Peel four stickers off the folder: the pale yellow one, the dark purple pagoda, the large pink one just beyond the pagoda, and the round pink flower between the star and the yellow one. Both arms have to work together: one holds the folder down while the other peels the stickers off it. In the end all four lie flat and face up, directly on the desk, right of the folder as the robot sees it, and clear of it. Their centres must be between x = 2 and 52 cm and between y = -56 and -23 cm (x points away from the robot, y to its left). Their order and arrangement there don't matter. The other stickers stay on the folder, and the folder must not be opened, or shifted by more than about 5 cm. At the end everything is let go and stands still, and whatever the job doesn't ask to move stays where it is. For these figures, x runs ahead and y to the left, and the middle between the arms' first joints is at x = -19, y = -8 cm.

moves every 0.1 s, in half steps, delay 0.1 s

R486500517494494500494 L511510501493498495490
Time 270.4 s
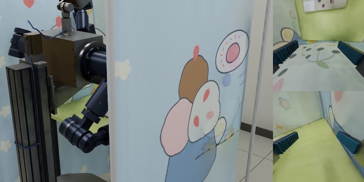C520 R560683634562535570564530429091e459652535 L425636794518597519435526429092e426608734

R472502535490486498494 L520522504485496492490
R458504552489482499492e532516491 L532534504481496490487
R447504564489482499494e533522501 L539542503481494490490
R434506580487484498492 L548552498482494489487
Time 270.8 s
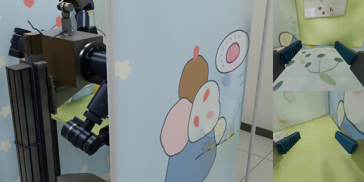C520 R553684642555540573570525433082e462655535 L432641794523597509437522425075e426607735

R425508591489484499493 L556558494482496489489
R420508595490484501492e518538548 L560560490481496490486e495530507
R420508595489484499493e529542549 L561560488481494490489e494534508
R422510593488482495491 L555562484482494489486
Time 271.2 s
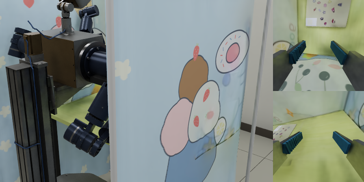C520 R540684659548545576577521439072e464661543 L443650793530595499441518422057e426609735

R420510595490482498493 L555562484482496489489
R419512593489484499492e524538574 L555562482481496490487
R420512595489484499494e534538579 L556562479481494490490
R422512593489482496492 L554562477481494490486
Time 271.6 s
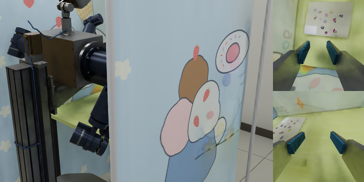C520 R521687681538552577585514449059e467669561 L456664789539591486444511418037e425614736

R420512595489482499493 L556562476481496490489
R419516593489484499491e526518591 L554560474481496490486
R419516593489484499493e537516589 L552560474481494490489
R422518590489482496492 L552562474486496493489e503500497
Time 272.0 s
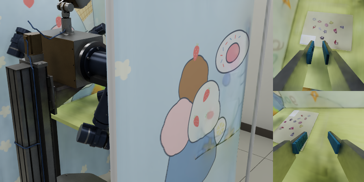C520 R503690701529558576591509459047e471673579 L469676782546585474446504416017e425617735

R421518592490484498494 L552562474492496497492e505496493
R422522590489484499494e525490594 L550558473496498498490
R425522588489484499495e537488595 L546558474499498498492
R441522572490484498500 L537552476
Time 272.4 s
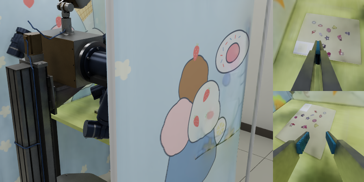C520 R486694720520564574595505470038e475672598 L480689777549582471448501415000e425618735

R449522557492486499500 L530544480
R463518542496492501500e529488549 L520534486e502498496
R474518531e535494538 L512526490e503494497
R492512515 L505514496
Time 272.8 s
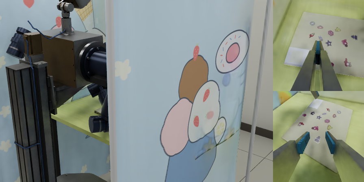C520 R476697732514567573597504477037e479668611 L487697773549582471448501415000e425619733

R497506503 L500506500
R500506497 L497504503
R502506499 L497504503
R502506499 L497504503
R502506499 L495506504
L497504503
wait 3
R501506504497500497500 L501512504
R501514507 L501522507
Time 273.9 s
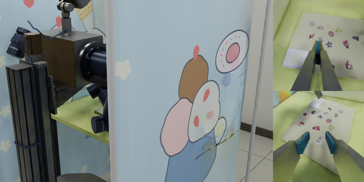C520 R476699733515568572597503477037e481668613 L488698772550582471448501415000e425619733

R502520511497502497500e528494523 L501536510
R505526515496502495500e536492530 L502546509
R508522512495500494500 L501538507
R504516507 L500526506
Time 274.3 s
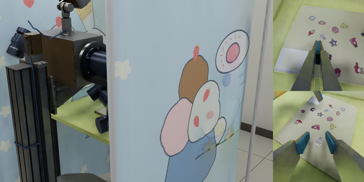C520 R476703735517569570597500476037e485667617 L488705773549582471448501415000e423622737

R500514503 L500520503e498494513
R500518500e529500509 L498520501e498494513
R500516500e534498513 L501514502
R506514500 L500512500
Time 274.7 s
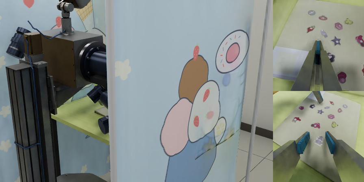C520 R476707736517570570597500476037e488666619 L488710774550582470448500414000e422622739

R503510500 L498510501
R500508500 L498506501
R500504500e515496508
Re515496508
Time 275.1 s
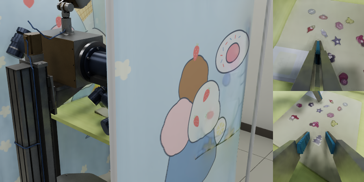C520 R476709736517570570597499476037e490667619 L488711774550582470448500414000e422622740

hold
hold
hold
R500508500
R500514500
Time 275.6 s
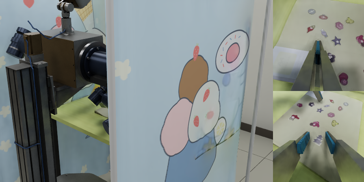C520 R476709736517570570597499476037e492666620 L488711774550582470448500414000e422622740

R501512502499500498495
R501510502499500498495e515494511
R501508502e520496512
R503506500
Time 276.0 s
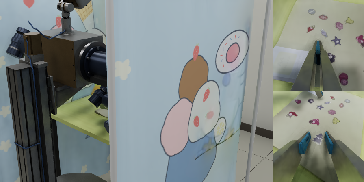C520 R476712736518570569597499476033e493666621 L488711774550582470448500414000e422622740

hold
hold
hold
hold
R500500500500500500489
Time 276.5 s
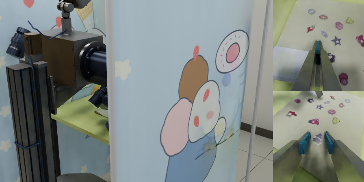C520 R476712736518570569597499476032e494666621 L488711774550582470448500414000e422622740

R500502500500500500489
R500502500500500500491
R500500500500500500493
R500500500500500500495
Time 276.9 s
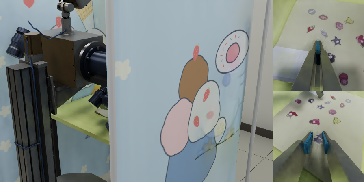C520 R476712736518570570597499476021e494666621 L488711774550582470448501414000e422622740

R500500500500500500495
R500500500500500500495
R500492500500500500505
R500484500
R500474500e517492514
R500466500e520490517
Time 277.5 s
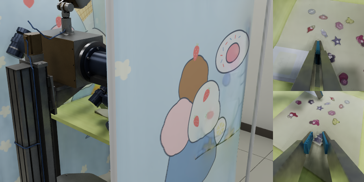C520 R476710736518570569597499476021e495666621 L488711774550582470448501414000e422622740

R501478502
R500494500
hold
hold
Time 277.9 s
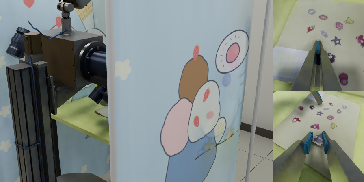C520 R476706736518570570597499476021e497665623 L488711774550582470448501414000e422622740

hold
R520498486500510500500
R539496469500518500500
R559496452498520501500
R573496440498520501500
R585498430500520500500
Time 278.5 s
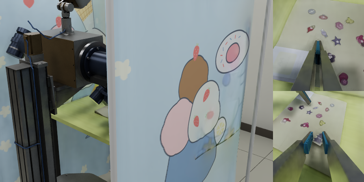C520 R483705731524570567594499467021e498667620 L488711774550582470448501414000e422622740

R592498423500520500500
R596502421498520501500
R594504422498520501500
R595510424498520501500
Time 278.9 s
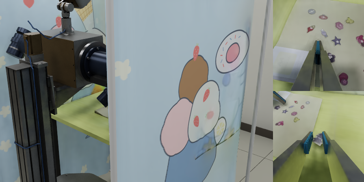C520 R504704713535570562587500452021e506673607 L488711774550582470448501414000e422622740

R592514423498520501500
R579518435498520501500
R565522447497520500500
R543526464499514498500e494508466
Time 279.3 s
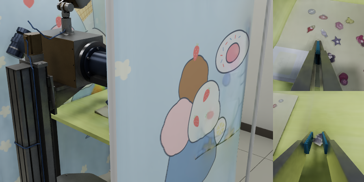C520 R522708699543571556579500439021e512676595 L488711774550582470448501414000e422622740

R527526477500508500500e491506471
R511520488
R503514497
R500506500500500500514
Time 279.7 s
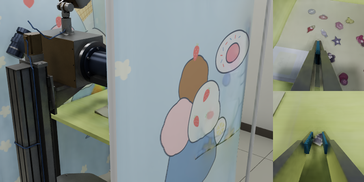C520 R527712695546572553576500435021e511677591 L488711774550582470448501414000e422622740

R500500500500500500513
hold
hold
hold
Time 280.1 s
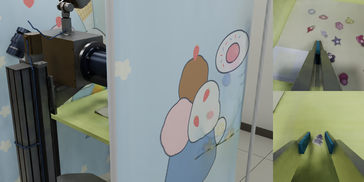C520 R527712695546572553576500435034e511677591 L488711774550582470448501414000e422622740

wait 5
R494490508500498500500
R486480517500494500500
R468478533500488500500
R455476549502484499500
R438476569502484499504
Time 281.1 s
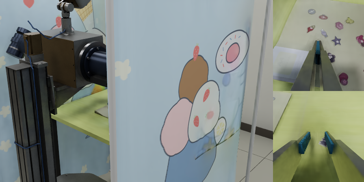C520 R523709699543571555579500439034e510677595 L488711774550582470448501414000e422622740

R426476582500484500500
R418478589500482500500
R418480591503482500500e456474569
R416484593503482500500e455470567
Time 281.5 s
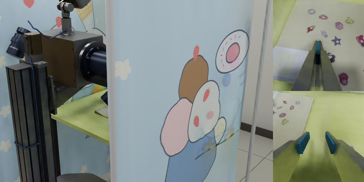C520 R508705716536571560586499450037e505672609 L488711774550582470448501414000e422622740

R415488591502482499500
R415490591502482499500
R415494591503484500500
R426498579503484500500
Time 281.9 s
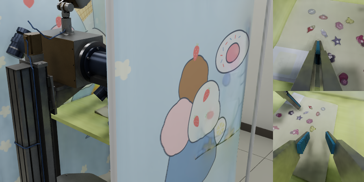C520 R490704735529570565592499461037e497665623 L488711774550582470448501414000e422622740

R437500567502482499500e489452554
R455504549500482500500e504464541
R469506537502482499500
R484516519500490500500
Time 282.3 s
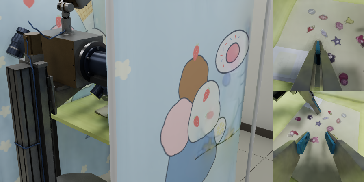C520 R478704748520570569596499473037e494657633 L488711774550582470448501414000e422622740

R495522504
R500520500e514494507
R500516500e516492510
R503510500
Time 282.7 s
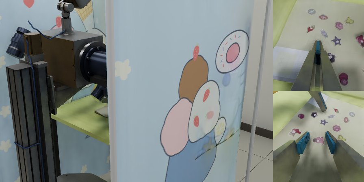C520 R476708750518570569597499477037e495655634 L488711774550582470448501414000e422622740

R500508500
hold
hold
hold
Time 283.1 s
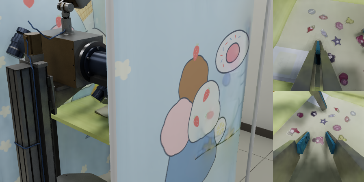C520 R476709750518570570597499477037e496655634 L488711774550582470448501414000e422622740

hold
R500506500
R500512500500502500500
R500510500
R500508503
R498508501e512492508
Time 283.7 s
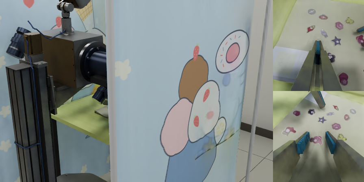C520 R478711750519570569597498475037e496655634 L488711774550582470448501414000e422622740

R500504500e516492510
R503502500502500499489
R501500502500500500489
R500500500
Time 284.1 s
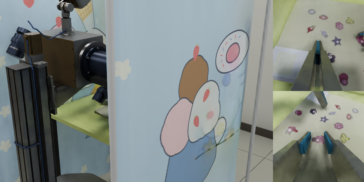C520 R476711750518569570597499476029e497654635 L488711774550582471448501414000e422622740

hold
hold
hold
R500500500500500500493
R500500500500500500493
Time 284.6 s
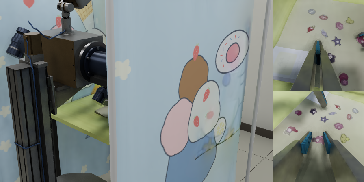C520 R476711750518569570597499476026e497654636 L488711774550582471448501414000e422622740

hold
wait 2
R500492500500500500506
R500484500
R500474500
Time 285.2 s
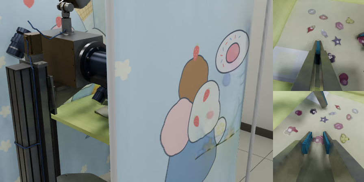C520 R476711750518569570597499476025e497654636 L488711774550582471448501414000e422622740

R500466500
R500478500e516490510
R500494500e512492508
hold
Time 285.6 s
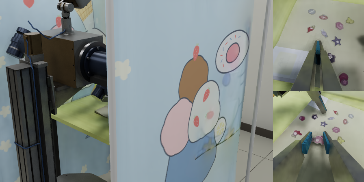C520 R476706750518570570597499476025e499653637 L488711774550582471448501414000e422622740

hold
hold
R520498486500508500500
R539496472500516500500
R560496456500518500500
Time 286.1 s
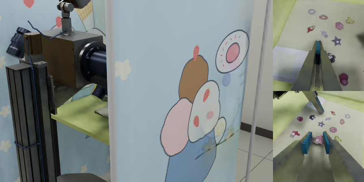C520 R479705748521569569596499472025e501653636 L488711774550582471448501414000e422622740

R571496445498516501500
R584498436498518501500
R592500432500518500500
R595502429499518498500
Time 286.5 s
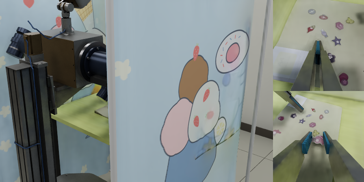C520 R494704737529570566592500460025e510660629 L488711774550582471448501414000e422622740

R594504428497518500500
R594504428498518501500
R594506428498516501500
R592512429498516501500
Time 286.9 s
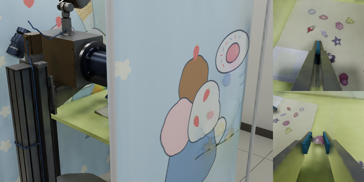C520 R514704722536570561586500449025e521665617 L488711774550582471448501414000e422622740

R592516429498518501500e527524433
R577520439500518500500e512522443
R561522451500518500500
R541524468498512501500
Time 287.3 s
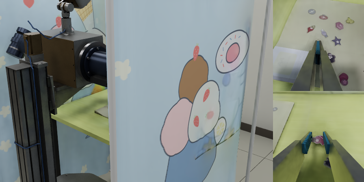C520 R531708709543571556579500438025e526670605 L488711774550582471448501414000e422622740

R527524479
R512518490
R503514497
R500506500500500500514
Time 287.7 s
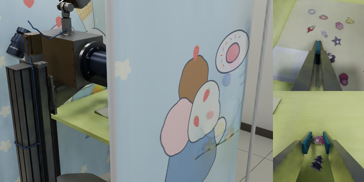C520 R536712704545572553576500435025e528671601 L488711774550582471448501414000e422622740

R500502500500500500512
hold
hold
hold
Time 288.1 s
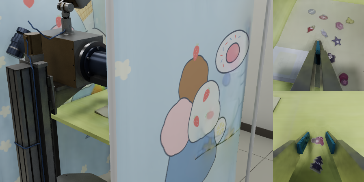C520 R537712705545571553576500435037e528671601 L488711774550582471448501414000e422622740

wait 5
R492488507500494500500
R485478513500486500500
R469476529502474499500
R455474543502464499500
R436474560500462500500
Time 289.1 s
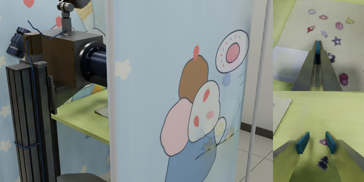C520 R531709709538571559585500447037e530669602 L488711774550582471448501414000e422622740

R425476572501462502500
R416478580503462500500e489484549
R417484582503462500500e483482551
R413488583501462502500
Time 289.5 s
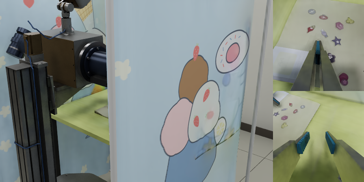C520 R515704724519571568596500473037e531665611 L488711774550582471448501414000e422622740

R414492581501462502500
R425496572503462500500
R436500560503462500500
R453506543503462500500
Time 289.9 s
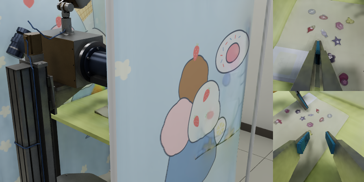C520 R499704740499570571600500502037e530659622 L488711774550582471448501414000e422622740

R466510531501462502500
R485516516500480500500
R497520505
R500522500e508492503
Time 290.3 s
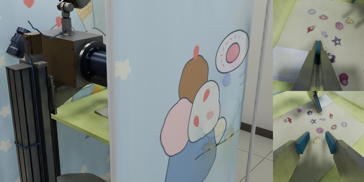C520 R493706746485569570598499522037e532654627 L488711774550582471448501414000e422622740

R500516500e515486505
R503508500
R502506499
R500504500
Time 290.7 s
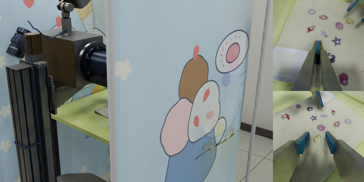C520 R492709745484569570597499522037e533653627 L488711774550582471448501414000e422622740

hold
hold
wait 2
R498506501498500501494
R497514500500500503494
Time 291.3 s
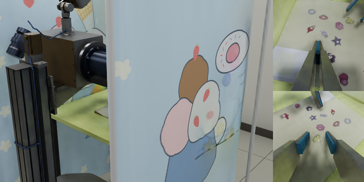C520 R493710746485569570598500522035e533653627 L488711774550582471448501414000e422622740

R496514501501500502495
R496512501
R498506501e508490506
R499506498e511486507
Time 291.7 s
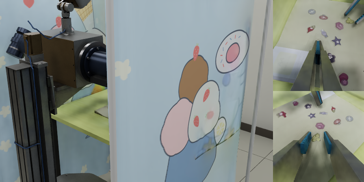C520 R492712746484569571598500522029e533653627 L488711774550582471448501414000e422622740

R499504498499498498490
R500502500500498500490
R500500500500500500495
hold
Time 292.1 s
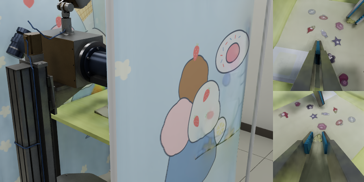C520 R491712746483569571597501523020e534651628 L488711774550582471448501414000e422622740

hold
hold
R500500500500500500493
R500500500500500500493
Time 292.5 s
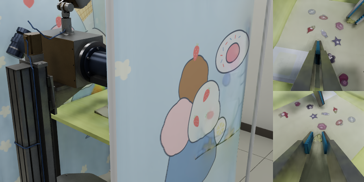C520 R491712746483569571597500523020e534651628 L488711774550582471448501414000e422622740

R502500499500500500494
R500500500500500500504
R500500500500500500490
R500492500
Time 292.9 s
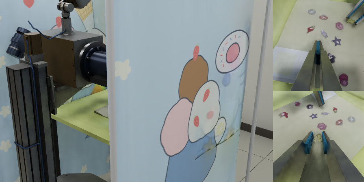C520 R491712746483569571597500523020e534651628 L488711774550582471448501414000e422622740

R500484500500500500504
R500474500
R500466500
R501478502
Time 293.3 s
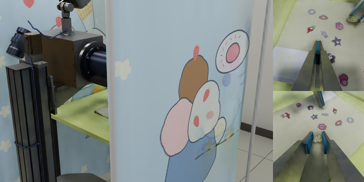C520 R491709745483569570597500523020e535651628 L488711774550582471448501414000e422622740

R501492502
hold
hold
R521498487500516500500
R541496478498534501500
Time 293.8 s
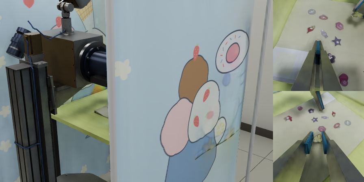C520 R492706745485569571598501520020e535650628 L488711774550582471448501414000e422622740

R562496465497540500500
R573492456499538498500
R588496449499538498500
R595498445499538498500
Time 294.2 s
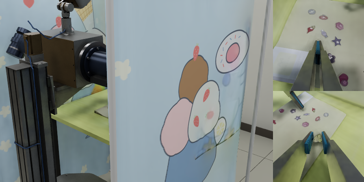C520 R506705738505570571600501492020e535656622 L488711774550582471448501414000e422622740

R598500442499538498500e501530455
R597502441497540500500e495530457
R594508441498540501500
R594510443497538500500
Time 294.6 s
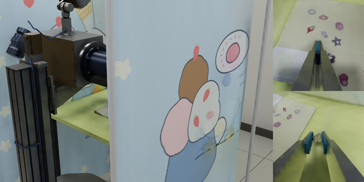C520 R526705726525571566593501463020e536662613 L488711774550582471448501414000e422622740

R580518452497538500500
R566522460499540498500
R542524472499528498500e475516495
R524522485500514500490
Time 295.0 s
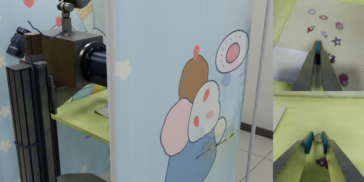C520 R543709716543571555579500439020e535664609 L488711774550582471448501414000e422622740

R510518494500506500490
R502512499500502500504
R500506500500500500514
R500502500500500500512
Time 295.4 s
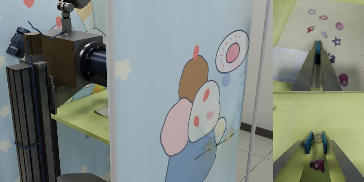C520 R545712714546572553576499435024e532666609 L488711774550582471448501414000e422622740

hold
hold
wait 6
R492490507500496500500
R485480513500494500500
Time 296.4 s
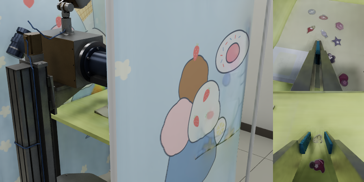C520 R545712714546572553576499435031e532666609 L488711774550582471448501414000e422622740

R470476526501488502500
R456474535501484502500
R438476551503482500500
R424476562503482500500
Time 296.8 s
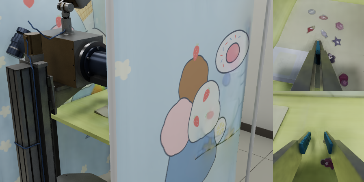C520 R538708720540572557582500442031e531664613 L488711774550582471448501414000e422622740

R417480566500480500500
R415482567500480500500
R414486568503482500500e448486547
R414488568503482500500e444484545
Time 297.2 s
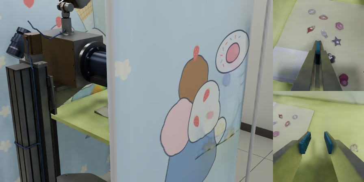C520 R523705732533571562588501453031e526661622 L488711774550582471448501414000e422622740

R414492568501482502500
R414496568501480502500
R424498559503480500500
R436502552503482500500
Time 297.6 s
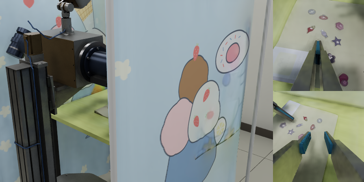C520 R503703748522570567595502467031e515655632 L488711774550582471448501414000e422622740

R453506537501482502500
R465508527501480502500
R485516513500490500500
R495520504
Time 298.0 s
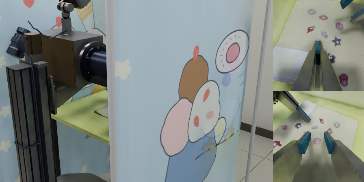C520 R494705756513570570598502480031e511652636 L488711774550582471448501414000e422622740

R497520500
R498516501
R500512500e510496502
R500508500e513494502
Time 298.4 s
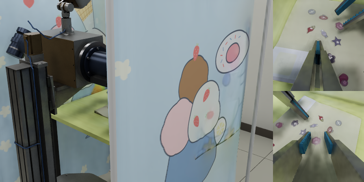C520 R493709756513570570598502480031e510652637 L488711774550582471448501414000e422622740

hold
hold
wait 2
R501506502
R501510502
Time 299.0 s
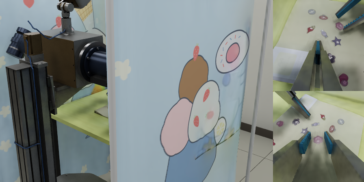C520 R493710756512570570598502481031e510651637 L488711774550582471448501414000e422622740

R501510502
R501510502
R501508502
R500504500
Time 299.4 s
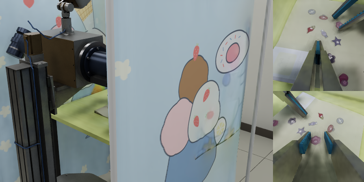C520 R494711757513570570598501480031e510651637 L488711774550582471448501414000e422622740

R500502500502500499489
R500502500502500499489e510496502
Re510496502
hold
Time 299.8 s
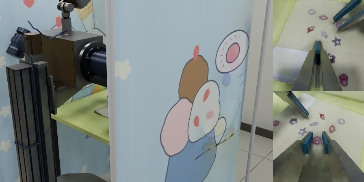C520 R493711757513569571598501481022e510651637 L488711774550582471448501414000e422622740

hold
hold
R500500500500500500493
R500500500500500500493
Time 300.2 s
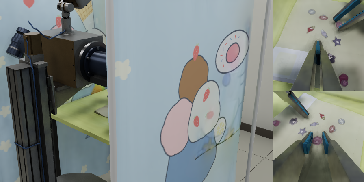C520 R493711757513569571598501481022e510651638 L488711774550582471448501414000e422622740

R500500500500500500493
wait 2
R500492500
R500484500
R500472500
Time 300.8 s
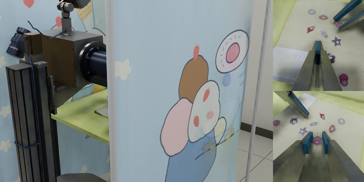C520 R493711757513569571598502481022e511651638 L488711774550582471448501414000e422622740

R500464500
R500478500
R502494499
hold
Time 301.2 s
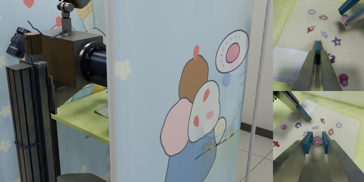C520 R493706756513569571598502481022e513650638 L488711774550582471448501414000e422622740

hold
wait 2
R523498490500510500490
R544496478498518501490
R569494464497520500504
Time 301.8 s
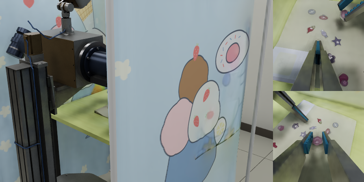C520 R496705755516569570597502476022e514650637 L488711774550582471448501414000e422622740

R586496456499522498500
R602498447499522498490
R608498442497522500490
R614502442498524501504
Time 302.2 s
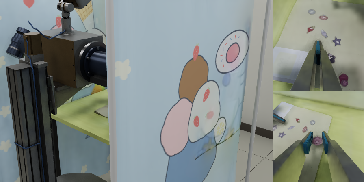C520 R515704745527570566592501462022e523654631 L488711774550582471448501414000e422622740

R611504442500522500500
R611510442499522498490e532524451
R611514442497522500490e525522452
R590520449497522500504
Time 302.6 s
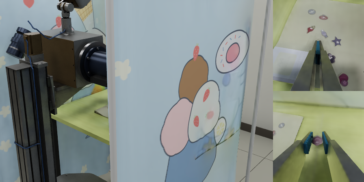C520 R538705733537571560584501447022e532658622 L488711774550582471448501414000e422622740

R574524458497522500500
R550524473498514501490
R533524483500508500490
R515520493500504500504
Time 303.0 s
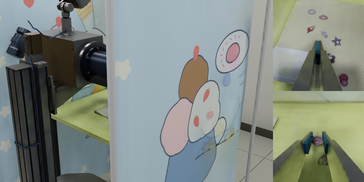C520 R552710726544572554577500436022e534660617 L488711774550582471448501414000e422622740

R503514497
R500506500500500500514
R500502500500500500512
hold
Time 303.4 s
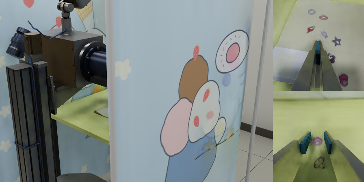C520 R553712725545572553576500435032e534661616 L488711774550582471448501414000e422622740

hold
hold
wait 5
R500490500500500500511 L498492501
R499480498500500500511 L498482501
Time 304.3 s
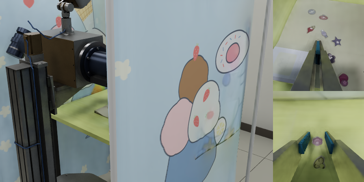C520 R553712725545572553576500435038e534661616 L488711774550582471448501414000e422622740

R496464495500500500515 L494468505500500503523
R493454492500500500512 L487458509500498503523
R488442486500500500515 L476446515500500500534
R483432480500500500511 L467438517499500498523
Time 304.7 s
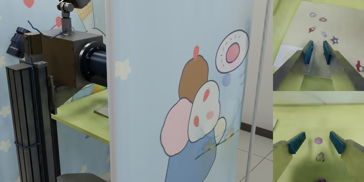C520 R551705724545572553576500435061e535660616 L485704776549582471449500414031e423620738

R484440482500500500514 L466440519500500500530
R489450484500500500511 L469446516500500500523
R492464488500500500515e493502504 L476456515500500500530e500502497
R493474492500500500512e490504503 L481466511500500500523e499506498
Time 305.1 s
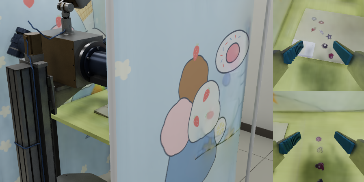C520 R549693720545572553576500435084e537659617 L479692780549582471449500414077e424616738

R496486498 L490484503500500500507
L498496501
hold
hold
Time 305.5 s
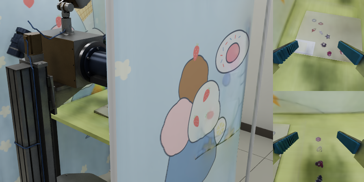C520 R548690719545572553576501435091e536659617 L477689780549582471449500414092e424616737

hold
hold
hold
hold
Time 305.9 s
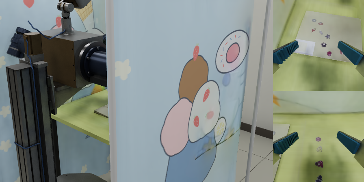C520 R548690719545572553576500435091e536659617 L477689780549582471449500414092e424616737

hold
hold
hold
hold
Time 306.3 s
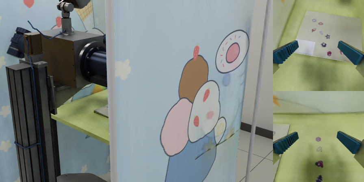C520 R548690719545572553576500435091e536659617 L477689780549582471449500414092e424616737

hold
hold
hold
hold
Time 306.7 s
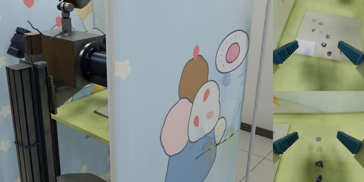C520 R548690719545572553576500435091e536659617 L477689780549582471449500414092e424616737

done
